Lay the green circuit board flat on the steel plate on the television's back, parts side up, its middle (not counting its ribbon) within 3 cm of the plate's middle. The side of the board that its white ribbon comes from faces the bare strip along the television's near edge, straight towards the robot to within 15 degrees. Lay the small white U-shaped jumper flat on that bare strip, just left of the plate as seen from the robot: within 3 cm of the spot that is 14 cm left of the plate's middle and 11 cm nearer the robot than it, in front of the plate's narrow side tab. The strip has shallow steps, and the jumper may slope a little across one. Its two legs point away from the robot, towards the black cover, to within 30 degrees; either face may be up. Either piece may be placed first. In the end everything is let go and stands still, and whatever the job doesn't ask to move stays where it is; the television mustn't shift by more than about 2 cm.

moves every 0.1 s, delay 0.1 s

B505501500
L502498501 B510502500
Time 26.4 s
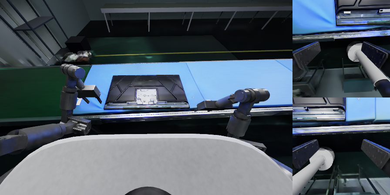C554 R605664336499596528600501500094e621650271 L394663355501600500600499498094e386636300 E500554

L502498501 B515503500
B518504500
B518505500
B518505500
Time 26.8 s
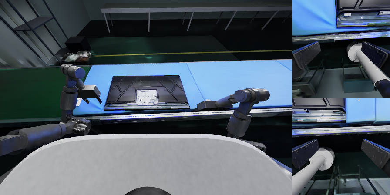C554 R604662336499596528600501501094e621647271 L393661353501600500600499499094e386633298 E500554

B518505500
B518504500
B519504500
B519504500
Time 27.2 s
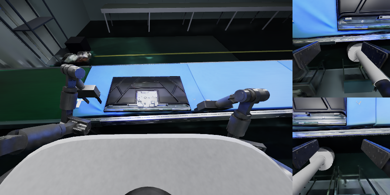C555 R604663334500596528600501499094e619649269 L393662356501600500600499497094e385634300 E500554

B519505500
B518505500
B518505500
B518504500
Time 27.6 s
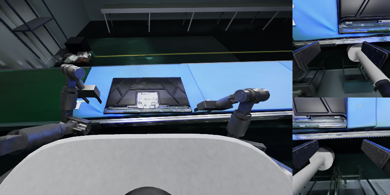C554 R605663337499596528600501500094e621648272 L394662356501600500600499498094e386634301 E500554

B518504500
B519504500
B519505500
B519505500
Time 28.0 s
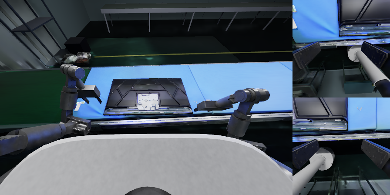C554 R605663336499596528600501500094e621649271 L394662354501600500600499499094e386635299 E500554

B518505500
B518505500
B518504500
B518504500
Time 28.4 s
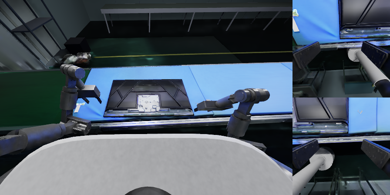C554 R607663336499596528600501500094e623648271 L395662355501600500600499499094e388634300 E500554

B519504500
B519504500
B519505500
B518505500
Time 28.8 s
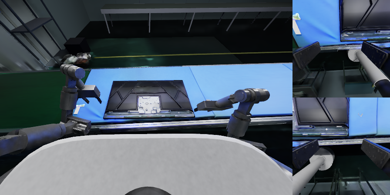C554 R606663337499596528600501501094e623648272 L395662354501600500600499499094e388634299 E500554

B518505500
B518505500
B518504500
B519504500
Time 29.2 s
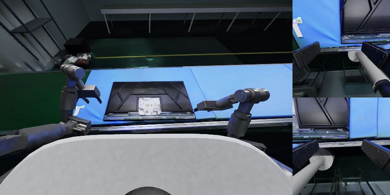C555 R610664332499596528600501501094e626650267 L398663348501600500600499500094e391636292 E500554

B519504500
B519505500
B518505500
B518505500
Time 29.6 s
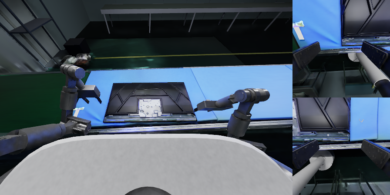C554 R605666341499596528600501500094e621651276 L393665360501600500600499499094e386637304 E500554

B518504500
B518504500
B519504500
B519505500
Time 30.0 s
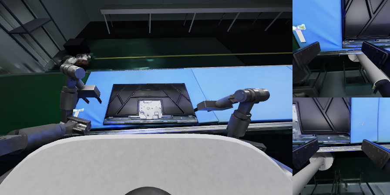C554 R608663337499596528600501501094e625649272 L397662354501600500600499499094e390635299 E500554

B519505500
B518505500
B518504500
B518504500
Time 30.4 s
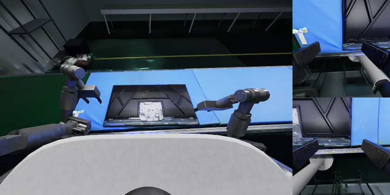C554 R609661337499596528600501501094e625646273 L397660355501600500600499499094e390632299 E500554

B518504500
B519505500
B519505500
B519505500
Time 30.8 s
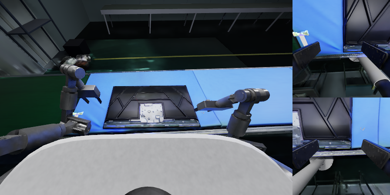C555 R608663334499596528600501501094e624648270 L396662351501600500600499500094e389634295 E500554

B518504500
B518504500
B518504500
B518505500
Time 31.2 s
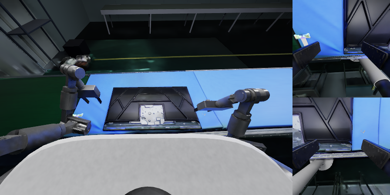C555 R607665334499596528600501501094e624651269 L395664349501600500600499500094e389637294 E500554

B519505500
B519505500
B514503500
B509502500
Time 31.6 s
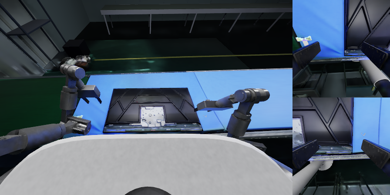C554 R604663337499596528600501502094e621649272 L392662352501600500600499500094e386635296 E500554

hold
hold
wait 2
L497503501500498500500e498500499
L490511503499493500500e492502496
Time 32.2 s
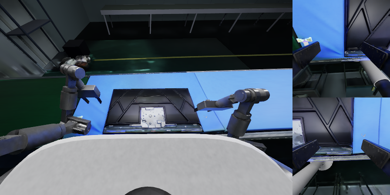C555 R606666332499596528600501503094e624651267 L394665344501600500600499502094e388637288 E500554

L481521505498485500500e484503493
L471530506497478500500e477504489
L461538506497473500500e472504486
L451544504497468500500e468504483
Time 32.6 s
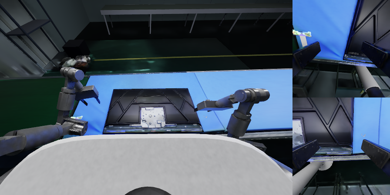C555 R606666332499596528600501503094e624651267 L385674346502600498596499528094e381638285 E500554

L443548501497464500500e464502480
L436549498498462501500e462501479
L430548493498461502500e463499478
L426545489499460502500e464497478
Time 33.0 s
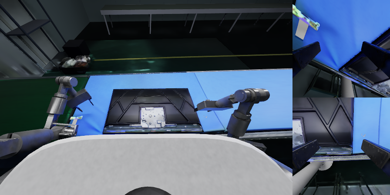C555 R606666332499596528600501503094e624651267 L360694346503600496568501574094e367639277 E500554

L425540486500461502500e465495478
L428533484501464503500e468494480
L435527483501468503500e473493482
L445520484501473502500e478493486
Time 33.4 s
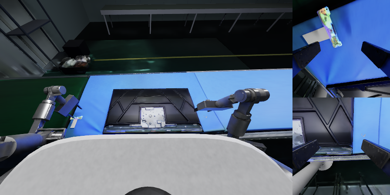C555 R606666332499596528600501503094e624651267 L331710339501600498518502598094e354637268 E500554

L458513487501480502500e484495490
L475508492501489502500e491497493
L491503497500496501500e496499497
L498500499
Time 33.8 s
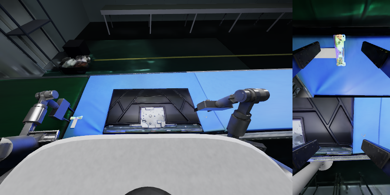C555 R606666332498596528600501503094e624651267 L316715334499600499493501600094e348635264 E500554

hold
hold
hold
L499503500500500500460
L499506499501499500460
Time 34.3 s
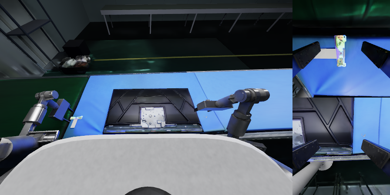C555 R606666332499596528600501503094e624651267 L316716334499600499493501600085e348635264 E500554

L498507499500498499473
L498506499500499499489
L499504500500499500495
L499505499
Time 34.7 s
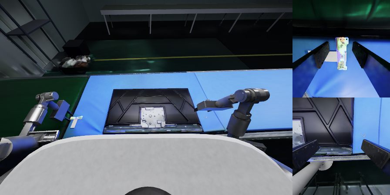C555 R606666332499596528600501503094e624651267 L315718333500600499490501600051e348635264 E500554

L498504500
L499503500
L499503500
L500503500500499500500
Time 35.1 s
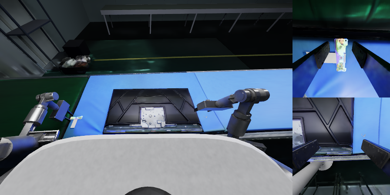C555 R606666332499596528600501503094e624651267 L314719333500600499490501599050e348635264 E500554

L500502500
L500502500
L500503500
L499503500
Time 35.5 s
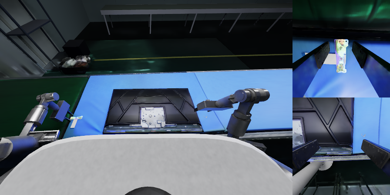C555 R606666332499596528600501503094e624651267 L314721333500600499489501599050e348635264 E500554

L499502500
L500502500
L500502500
L500502500
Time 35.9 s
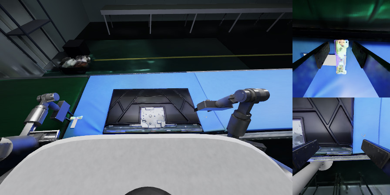C555 R606666332499596528600501503094e624651267 L314722333500600499489501599050e348635264 E500554

L500502500
L500502500
L500502500
L500502500
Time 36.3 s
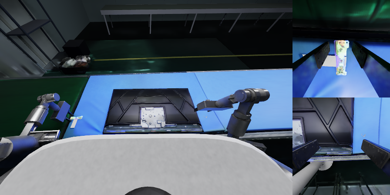C555 R606666332499596528600501503094e624651267 L314722333500600499489501599050e348635264 E500554

hold
hold
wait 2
L500500501500500500495
L500500501500500500495
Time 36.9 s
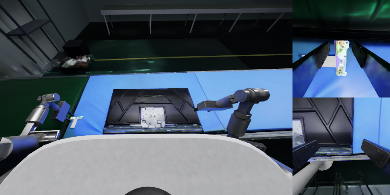C555 R606666332499596528600501503094e624651267 L314723333500600499489501599049e348635264 E500554

L500500500500500500494
L500500500500500500494
L500500500500500500494
L500500500500500500494
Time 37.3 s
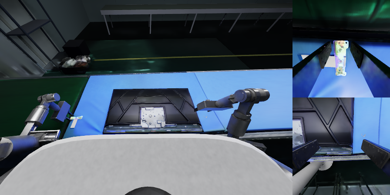C555 R606666332499596528600501503094e624651267 L314723333500600499489501599041e348635264 E500554

L500500500500500500494
L500500500500500500494
L500500500500500500494
L500500500500500500494
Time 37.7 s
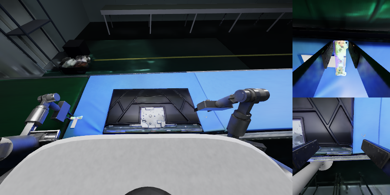C555 R606666332499596528600501503094e624651267 L314723333500600499489501599034e348635264 E500554

L500500500500500500494
L500500500500500500495
L500500500500500500495
L500500500500500500507
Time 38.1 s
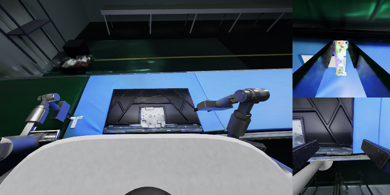C555 R606666332499596528600501503094e624651267 L314723333500600499489501599032e348635264 E500554

hold
hold
hold
L506497502e504503499
L523486508500503500500e514508502
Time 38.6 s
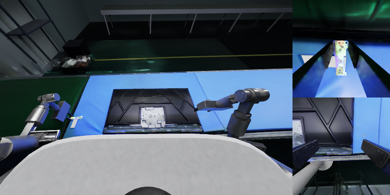C555 R606666332498596528600501503094e624651267 L314723333499600499489501599032e351636265 E500554

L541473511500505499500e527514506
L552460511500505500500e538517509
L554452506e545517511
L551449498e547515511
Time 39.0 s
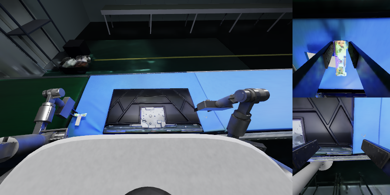C555 R606666332499596528600501503094e624651267 L331710338499600499495501600031e360640267 E500554

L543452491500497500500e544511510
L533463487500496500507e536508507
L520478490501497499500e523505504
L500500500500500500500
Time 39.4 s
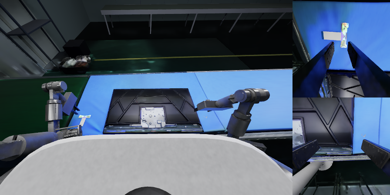C555 R606666332499596528600501503094e624651267 L348691334500600499491501600029e376645272 E500554

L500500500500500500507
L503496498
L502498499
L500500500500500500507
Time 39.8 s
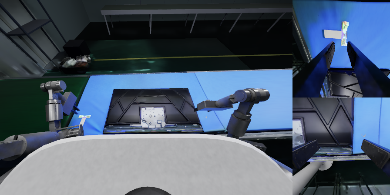C555 R606666332499596528600501503094e624651267 L348691335499600500492500600027e377645272 E500554

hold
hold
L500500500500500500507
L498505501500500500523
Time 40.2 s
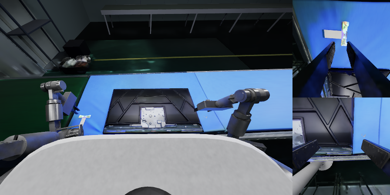C555 R606666332499596528600501503094e624651267 L348691335499600500492500600024e377645272 E500554

L495510501500500500524
L493512501500500500509
L494511501
L494511501
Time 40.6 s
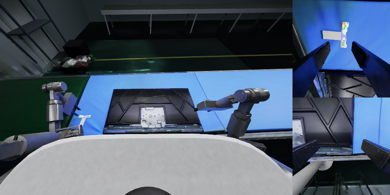C555 R606666332499596528600501503094e624651267 L346695335499600500491500600048e377645271 E500554

L494512502500501500500
L493513502
L493513501
L493512501
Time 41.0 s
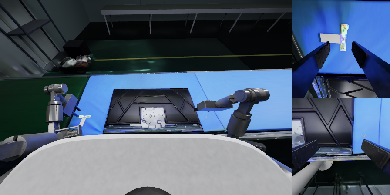C555 R606666332499596528600501503094e624651267 L344700336499600500492500600048e376645270 E500554

L493512502
L496508501
L496508501500501500500
L494511501
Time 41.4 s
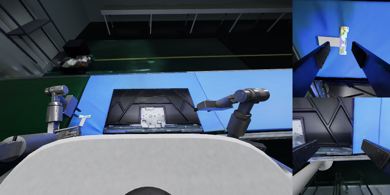C555 R606666332499596528600501503094e624651267 L341704336499600500492500600048e374645270 E500554

L494511501
L495510501
L495509501
L495508501
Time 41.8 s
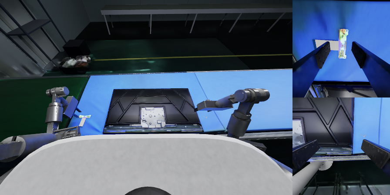C555 R606666332499596528600501503094e624651267 L339708337499600500493500600048e373645269 E500554

L496507501
L497506501500501500500
L497505501
L498504500
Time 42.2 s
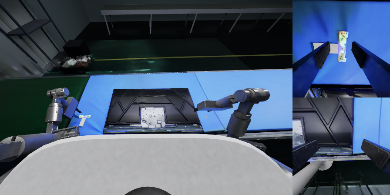C555 R606666332499596528600501503094e624651267 L337711337499600500493500600048e372645269 E500554

L498503500
L498504501
L498504501
L498504500
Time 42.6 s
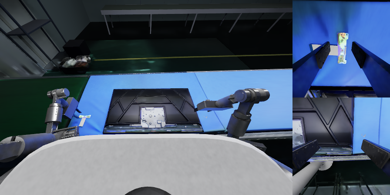C555 R606666332499596528600501503094e624651267 L337713337499600500493500600048e372645269 E500554

L498503500
L498503501
L499503501
L499502501
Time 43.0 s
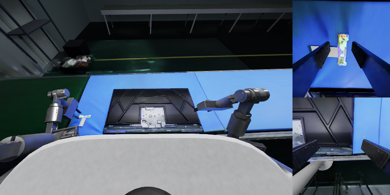C555 R606666332499596528600501503094e624651267 L336715337499600499493501600048e371644269 E500554

L499502500
L498502500
L499502500
L499502501
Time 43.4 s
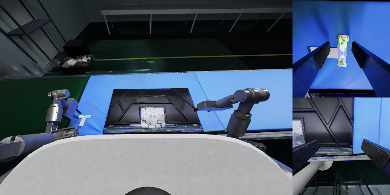C555 R606666332499596528600501503094e624651267 L335716337499600499493501600048e371644269 E500554

L499502501
L499502500
L499502500
L499502500
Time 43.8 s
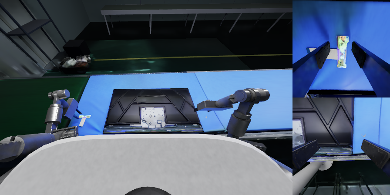C555 R606666332499596528600501503094e624651267 L335717337499600499493501600048e371644269 E500554

L499502500
L499501501500501500500
L499501501
hold
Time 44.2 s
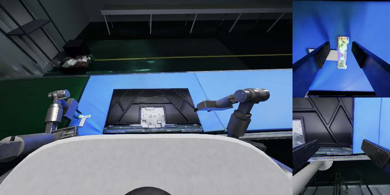C555 R606666332499596528600501503094e624651267 L335717337499600499494501600048e370644269 E500554

hold
hold
L500502500
L500504501
L499504501
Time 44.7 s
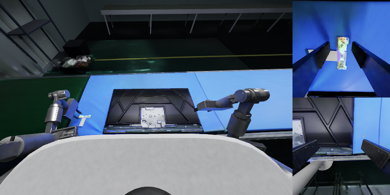C555 R606666332499596528600501503094e624651267 L334718337499600499494501600048e370644269 E500554

L499504502500501500500
L499504502
L500503501
L500503501
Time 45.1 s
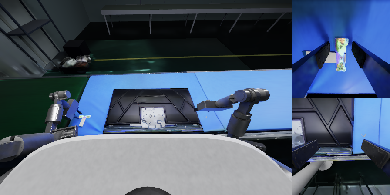C555 R606666332499596528600501503094e624651267 L334720338499600499495501600048e370644269 E500554

L500502501
L500502500
L500502500
L499502500
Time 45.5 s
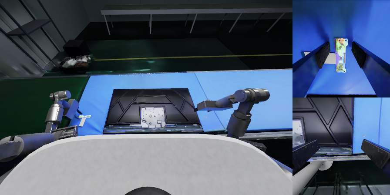C555 R606666332499596528600501503094e624651267 L334721338499600499495500600048e370644270 E500554

L499502500
L500503500
L500503500
L500502501
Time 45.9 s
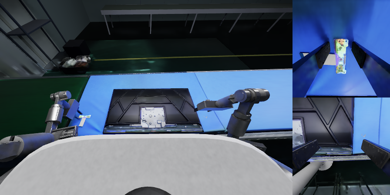C555 R606666332499596528600501503094e624651267 L334722338499600499495501600048e370644270 E500554

L500502501
L500502500500501500500
L500503500
L500502500
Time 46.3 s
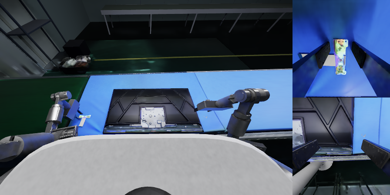C555 R606666332499596528600501503094e624651267 L334722338499600499496501600048e370644270 E500554

hold
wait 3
L500502500
L500503500
hold
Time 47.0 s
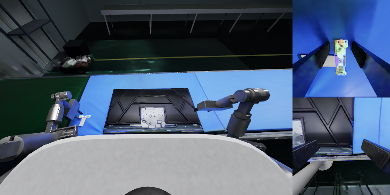C555 R606666332498596528600501503094e624651267 L334723339499600499497501600048e370643270 E500554

hold
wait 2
L500500500500499501495
L500500500500499501495
L499500500500500500494
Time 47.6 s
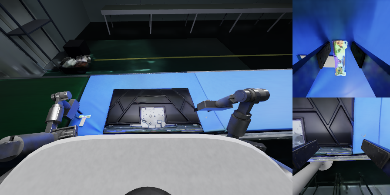C555 R606666332499596528600501503094e624651267 L333723339499600500496500600045e370643270 E500554

L500500500500500500494
L500500500500500500494
L500500500500500500494
L500500500500500500494
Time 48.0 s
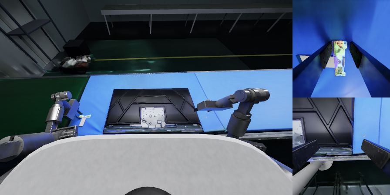C555 R606666332499596528600501503094e624651267 L333723339499600500496500600038e370643270 E500554

L500500500500500500494
L500500500500500500494
L500500500500500500494
L500500500500500500494
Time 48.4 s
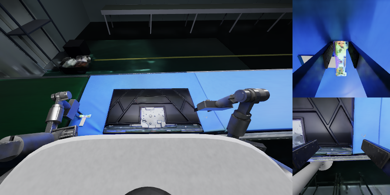C555 R606666332499596528600501503094e624651267 L333723339499600500496500600032e370643270 E500554

L500500500500500500495
L500500500500500500507
hold
hold
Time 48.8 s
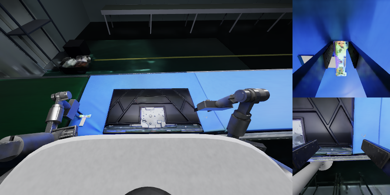C555 R606666332499596528600501503094e624651267 L333723339499600500496500600032e370644270 E500554

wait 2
L507496501e504501501
L526484503499501500500e515505501
L547470503e527508502
L559460502e536510501
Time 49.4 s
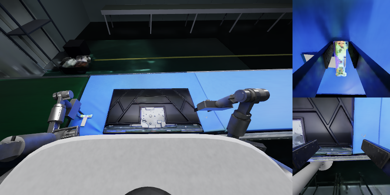C555 R606666332499596528600501503094e624651267 L340719339499600499496501600032e374645270 E500554

L559457497e538510500
L550462493501499500500e533507499
L532475493e522505499
L513490496e510502500
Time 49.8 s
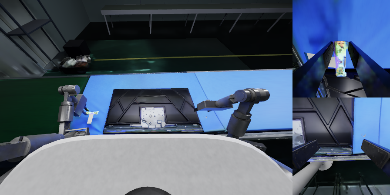C555 R606666332499596528600501503094e624651267 L362702339499600500496500600032e387648271 E500554

L503498500
hold
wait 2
L504501502e500499501
L517502508500501498500e504499504
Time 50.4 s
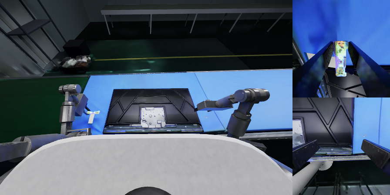C555 R606666332499596528600501503094e624651267 L365701339499600500496500600032e390648271 E500554

L535504515500501497500e509497508
L553506521500502497500e513496511
L570507524500503496500e517495514
L583506524499503496500e521493516
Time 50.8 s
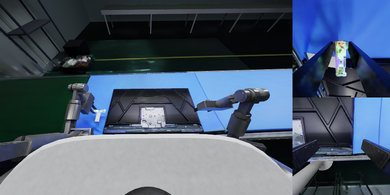C555 R606666332498596528600501503094e624651267 L381703345502600499497501600032e393647274 E500554

L594505521499503496500e525491519
L602503516499503496500e528489519
L607502508498503497500e530487519
L608500499498503498500e532485519
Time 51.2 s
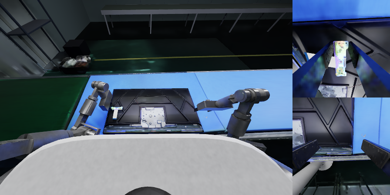C555 R606666332498596528600501503094e624651267 L421706354508600497500503600032e403644282 E500554

L605498492499503499500e534484518
L599497485499502500500e534483516
L590497480499500501500e535481515
L580498477500499503500e534481513
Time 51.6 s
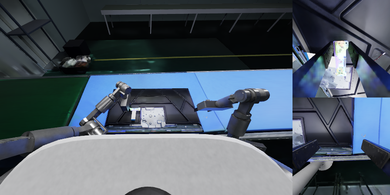C555 R606666332498596528600501503094e624651267 L464706352508600495502505600032e417637290 E500554

L569498476501499504500e532480512
L558498477502499504500e529481509
L547498480502498503500e526483507
L537499483503498503500e522485505
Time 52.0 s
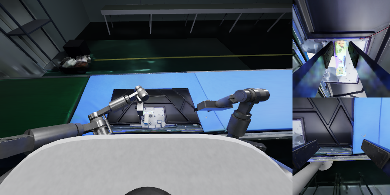C555 R606666332498596528600501503094e624651267 L491706343503600496498504600032e430629295 E500554

L527500487503498503500e518487504
L518500491502499502500e514490502
L510499495e508494501
L504499498e504497501
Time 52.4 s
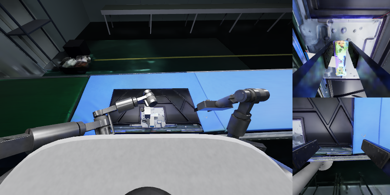C555 R606666332498596528600501503094e624651267 L502706338500600500496500600032e436625296 E500554

hold
hold
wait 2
L500503500
L500506500
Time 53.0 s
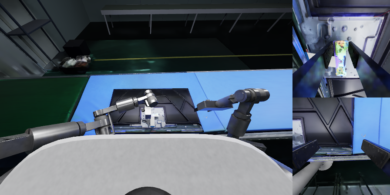C555 R606666332498596528600501503094e624651267 L502706338500600500496500600032e437625296 E500554

L500506500e509508488
L500506500e510508487
L501506498
L500505499
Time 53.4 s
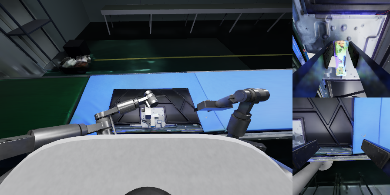C555 R606666332498596528600501503094e624651267 L502708338500600500495500600032e439627294 E500554

L500505500
L500504500
L500504500
L500503500
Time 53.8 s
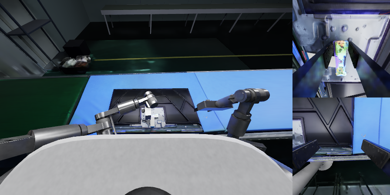C555 R606666332498596528600501503094e624651267 L502710338500600500495500600032e439627293 E500554

L501503500
L500503500
L500503500
L500502500
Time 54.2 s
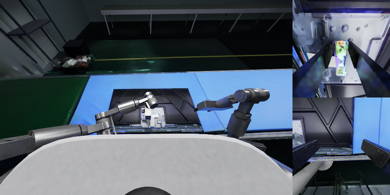C555 R606666332498596528600501503094e624651267 L502711338500600500495500600032e439627293 E500554

L500502500
L500502500
L500503499
L500503500
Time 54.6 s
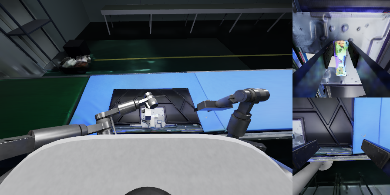C555 R606666332498596528600501503094e624651267 L502712338500600500495500600032e439627293 E500554

L500503500
L500502500
L500502500
hold
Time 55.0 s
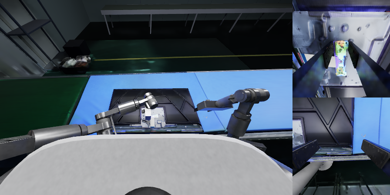C555 R606666332498596528600501503094e624651267 L502713338500600500495500600032e439627293 E500554

hold
hold
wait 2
L500500500500500501517
L500501500500499501517
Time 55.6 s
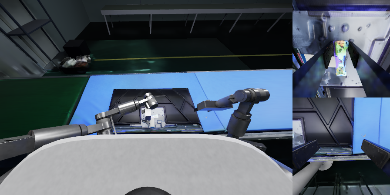C555 R606666332498596528600501503094e624651267 L502713338500600500495500600037e439627293 E500554

L500500500500500500506
hold
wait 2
L500494500
L500488500
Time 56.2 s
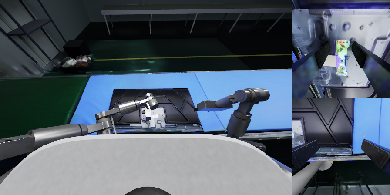C555 R606666332498596528600501503094e624651267 L503713338499600500496500600049e440626294 E500554

L500488500e501503497
L500488500e501503496
L500487500
L500488500
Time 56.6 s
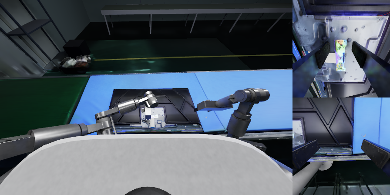C555 R606666332498596528600501503094e624651267 L502708338499600500495500600049e439626294 E500554

L500494500
hold
hold
hold
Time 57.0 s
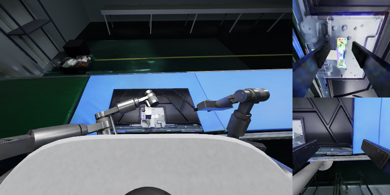C555 R606666332498596528600501503094e624651267 L503706338499600500496500600049e438626294 E500554

L496500501e495502500
L481500503499503500500e483507502
L462499506498508499500e466513504
L444497508497511498500e450516505
L429493509497513499500e438516505
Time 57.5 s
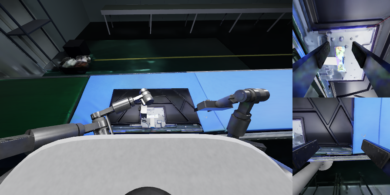C555 R606666332498596528600501503094e624651267 L492705340501600498504502600049e429629295 E500554

L418487510498515499500e430513503
L411480508500517499500e424510500
L407475505501518499500e422505496
L409471501502518500500e425500494
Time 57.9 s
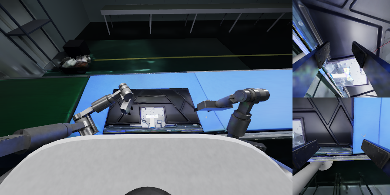C555 R606666332498596528600501503094e624651267 L458697342502600496528503596049e401634295 E500554

L418469498503517501500e433495492
L430471496503515502500e444493492
L447476495502512502500e458493493
L468485496501507501500e475495495
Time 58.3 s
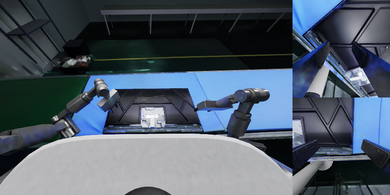C555 R606666332498596528600501503094e624651267 L427685340500600499551501586049e376633291 E500554

L488495498e490498498
L498500499
hold
hold
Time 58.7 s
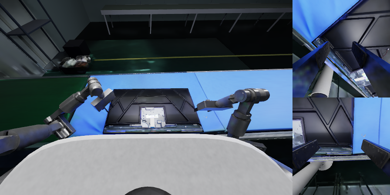C555 R606666332498596528600501503094e624651267 L420682339499600499554501584049e370631290 E500554

hold
R502502502500501500500e501500500
R509508508498504501500e503499501
R517517516495509503500e506498502
R526526521494513504500e509496502
R534533523493515503500e511496502
R540540521492517503500e512495502
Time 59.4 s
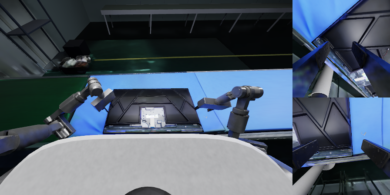C555 R613675338498598521599505489094e626650268 L421682339499600499554501584049e370631290 E500554

R543546518492519503500e513495502
R545549512491519502500e513494502
R545549506491518501500e513494503
R541545500492516501500e512495502
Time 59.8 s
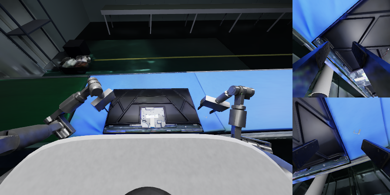C555 R631695346499600509592504462094e631648269 L421682339499600499554501584049e370631290 E500554

R534539496494514500500e510496501
R526530495495511500500e507497500
R516518496497506500500e504498501
R506506499e502499500
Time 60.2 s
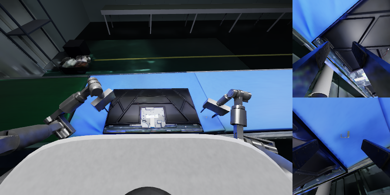C555 R644709344500600500584500445094e635647270 L421682339499600499554501584049e370631290 E500554

hold
hold
hold
hold
R502505499500499500460
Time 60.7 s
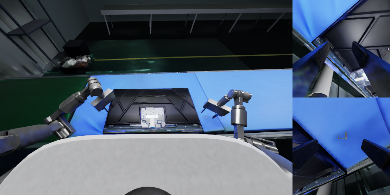C555 R645710344500600499583500444094e635646270 L421682339499600499554501584049e370631290 E500554

R503509500500498500460
R503510500500498500467
R503509500500498500484
R502507499500498500492
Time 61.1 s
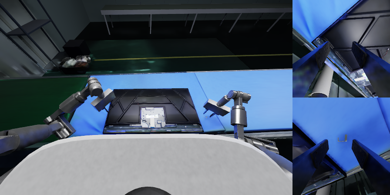C555 R646713345500600500584500445048e636646270 L421682339499600499554501584049e370631290 E500554

R501506499
R500507500
R500507500
R500506500
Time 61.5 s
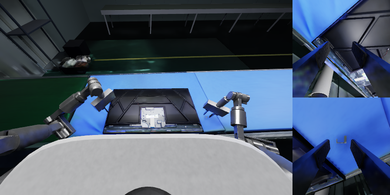C555 R647715345500600500584500446044e636647269 L421682339499600499554501584049e370631290 E500554

R500505500
R500505500
R500504500
R500504500
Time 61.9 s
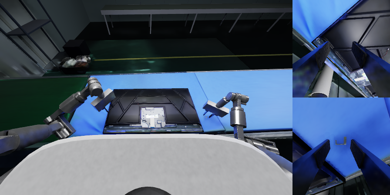C555 R648718345500600500584500446044e636647269 L421682339499600499554501584049e370631290 E500554

R500504500
R500503499
R500503500
R500503500
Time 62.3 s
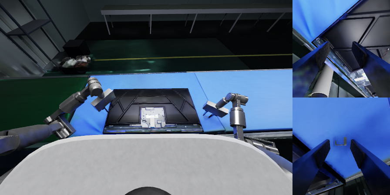C555 R648719345500600500584500446044e636647269 L421682339499600499554501584049e370631290 E500554

R500502500
R500502500
R500503500
R499503500
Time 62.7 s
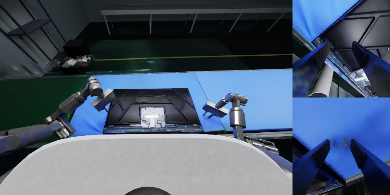C555 R648720345500600500584500446044e635647269 L421682339499600499554501584049e370631290 E500554

R499502500
R500502499
R500503499
R500503500
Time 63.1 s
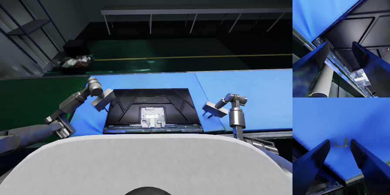C555 R647721345500600500584500446044e635647268 L421682339499600499554501584049e370631290 E500554

R500502500
R500502500
hold
hold
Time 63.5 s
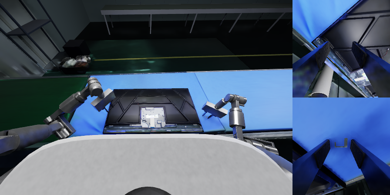C555 R647722345500600500584500446044e635647268 L421682339499600499554501584049e370631290 E500554

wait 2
R500501500500500500493
R500502500500500500493
R500502500
R499503500
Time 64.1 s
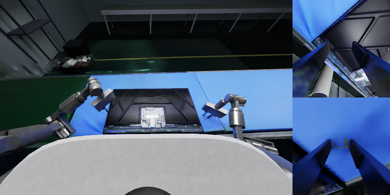C555 R647722345500600501584500446039e635647268 L421682339499600499554501584049e370631290 E500554

R499502500
hold
hold
hold
hold
R500501500
R500502500
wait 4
R501501500500500500495
R501501500500500500495
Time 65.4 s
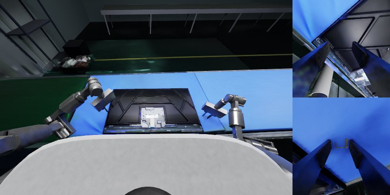C555 R647723345500600501584501446037e635647268 L421682339499600499554501584049e370631290 E500554

R500500499500500500494
R500498500500500500494
R500499499499500500494
R500499500500500500494
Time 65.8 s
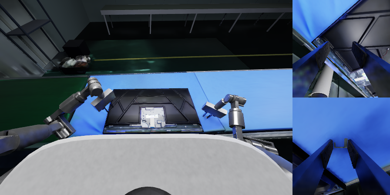C555 R647723345500600501584500446030e635647268 L421682339499600499554501584049e370631290 E500554

R500500500500500500494
R500500500500500500494
R500500500500500500495
R500500500500500500495
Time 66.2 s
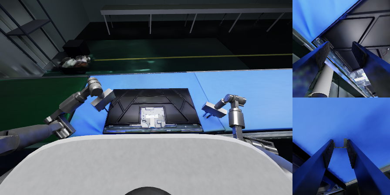C555 R647723345500600501584500446027e635647268 L421682339499600499554501584049e370631290 E500554

R500500500500500500507
hold
hold
hold
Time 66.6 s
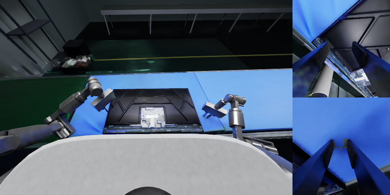C555 R647723345500600501584500446028e635647269 L421682339499600499554501584049e370631290 E500554

R500492501e502499502
R501471503e505496505
R501449504e508492509
R501439502e511490511
R501444498e510491509
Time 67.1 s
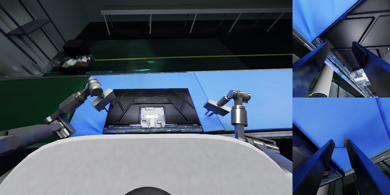C555 R647709345500600499585499447028e637645271 L421682339499600499554501584049e370631290 E500554

R501463497e506494506
R500485499e503498502
R500497500
hold
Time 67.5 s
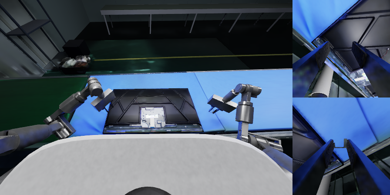C555 R647696345500600500585500447028e639643273 L421682339499600499554501584049e370631290 E500554

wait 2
R489499502e497501501
R461497505500497501500e488504505
R426494507500494501500e478506509
R397491504500491501500e469507513
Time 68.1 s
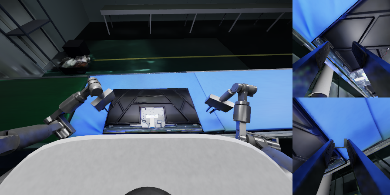C555 R636695345500600500586500448028e636644274 L421682339499600499554501584049e370631290 E500554

R381488494500488501500e463507515
R377485480500487501500e461506514
R386485469501486500500e462504513
R406486463501486499500e467502511
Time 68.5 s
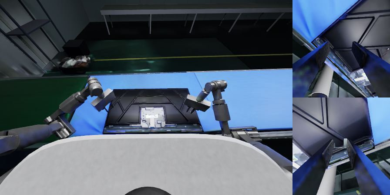C555 R588690339499600500593501462028e622647280 L421682339499600499554501584049e370631290 E500554

R431489465500489499500e474501510
R461494477500493499500e484500506
R486498491e494500503
R497499499
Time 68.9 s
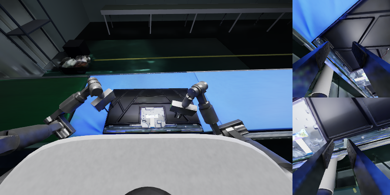C555 R563686326499600500597501475028e612647282 L421682339499600499554501584049e370631290 E500554

hold
hold
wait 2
R491502500499499501500e496500502
R466507499498496502500e483498507
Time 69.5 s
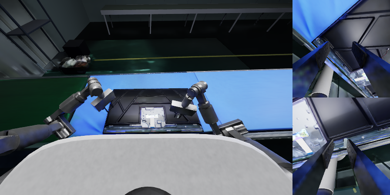C555 R563686326499600500597501475028e610647283 L421682339499600499554501584049e370631290 E500554

R434513497498492504500e467495513
R408516492497489505500e453491518
R394518485497487504500e443486521
R390519478498487503500e437481520
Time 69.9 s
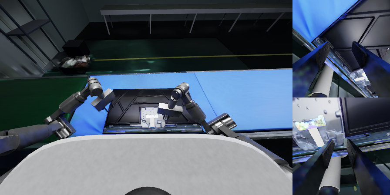C555 R534692323495600495599504487028e596644288 L421682339499600499554501584049e370631290 E500554

R396520474500488501500e435477517
R410520475502490499500e437474513
R426519479503493498500e443473508
R444516486504495497500e451475504
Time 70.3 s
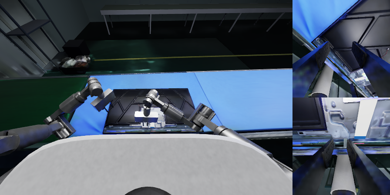C555 R494701311495600494600505502028e571635294 L421682339499600499554501584049e370631290 E500554

R461512492505497498500e463480502
R477506497504498499500e479488500
R491501499e491495500
hold
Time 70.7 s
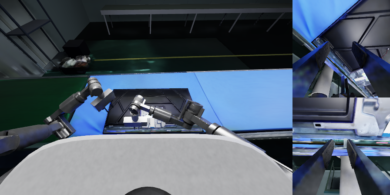C555 R479705307497600499600503506028e558628294 L421682339499600499554501584049e370631290 E500554

hold
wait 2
R500505499
R500508498
R500510499
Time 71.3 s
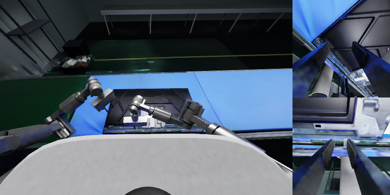C555 R479706307498600500600502506028e557629293 L421682339499600499554501584049e370631290 E500554

R500510500e495513482
R500508500e494515479
R500508497
R500507499
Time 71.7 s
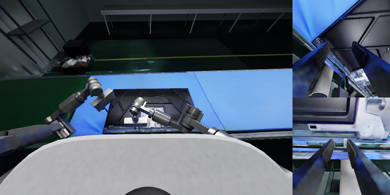C555 R480710308498600500600502506028e557633288 L421682339499600499554501584049e370631290 E500554

R500506499
R500506499e494508484
R500506499e493509482
R499505498
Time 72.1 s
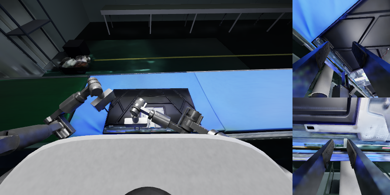C555 R480713308498600501600502506028e556635285 L421682339499600499554501584049e370631290 E500554

R499504500
R500504500
R500503499e497504492
R500503500e496504491
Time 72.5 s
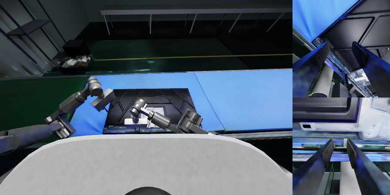C555 R480714308498600500600502506028e555636283 L421682339499600499554501584049e370631290 E500554

R499503499
R500502499
R500502499
R500503500
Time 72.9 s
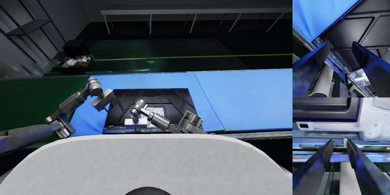C555 R480715307498600500600502506028e554637280 L421682339499600499554501584049e370631290 E500554

R499503500
R499502500
R500502500
R500502500e497502494
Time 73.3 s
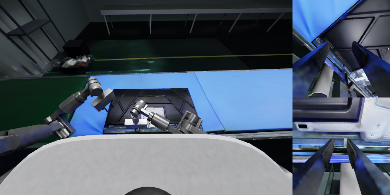C555 R480716308498600500600502505028e554637280 L421682339499600499554501584049e370631290 E500554

R500502500e497502494
R499502498
R500502499
hold
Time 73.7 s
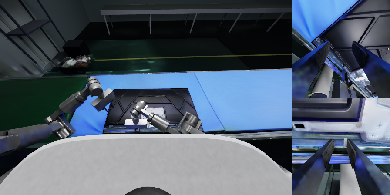C555 R480717308498600500600502505028e554637279 L421682339499600499554501584049e370631290 E500554

hold
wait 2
R500500500500500500514
R500500500500500500511
hold
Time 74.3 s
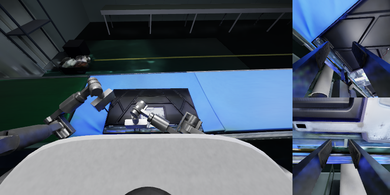C555 R479717308497600500600503506038e554637278 L421682339499600499554501584049e370631290 E500554

hold
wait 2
R500494500
R500488500
R500486501
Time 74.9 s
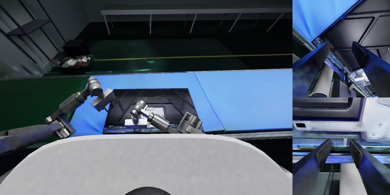C555 R480716307498600500600502506039e554637279 L421682339499600499554501584049e370631290 E500554

R500486500
R500485500
R500491501
R500491501
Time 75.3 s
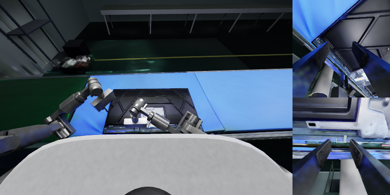C555 R479711307498600500600502506039e553637280 L421682339499600499554501584049e370631290 E500554

R500487500
R500485500
R500486500
R500486501
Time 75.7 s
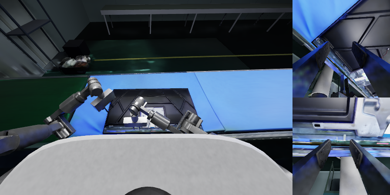C555 R479705307498600500600502506039e553636281 L421682339499600499554501584049e370631290 E500554

R500491501
R500496500
R500499500e501498505
Re501498504
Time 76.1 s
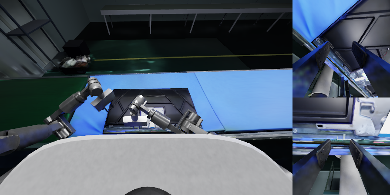C555 R479702307498600500600502506039e553635282 L421682339499600499554501584049e370631290 E500554

hold
hold
hold
hold
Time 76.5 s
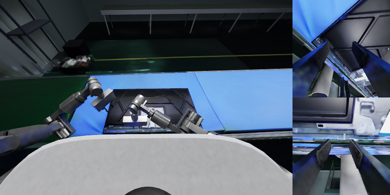C555 R479702307498600500600502506039e554635283 L421682339499600499554501584049e370631290 E500554

hold
hold
hold
hold
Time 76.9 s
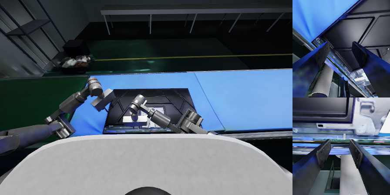C555 R479702307498600500600502506039e554635283 L421682339499600499554501584049e370631290 E500554

hold
hold
hold
hold
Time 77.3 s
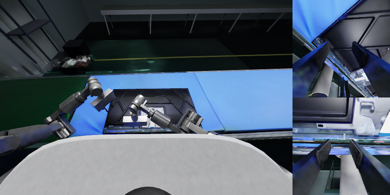C555 R479702307498600500600502506039e554635283 L421682339499600499554501584049e370631290 E500554

hold
hold
hold
hold
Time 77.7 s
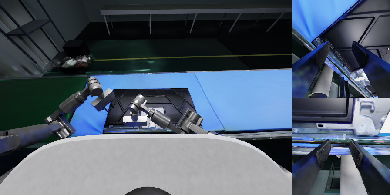C555 R479702307498600500600502506039e554635283 L421682339499600499554501584049e370631290 E500554

done
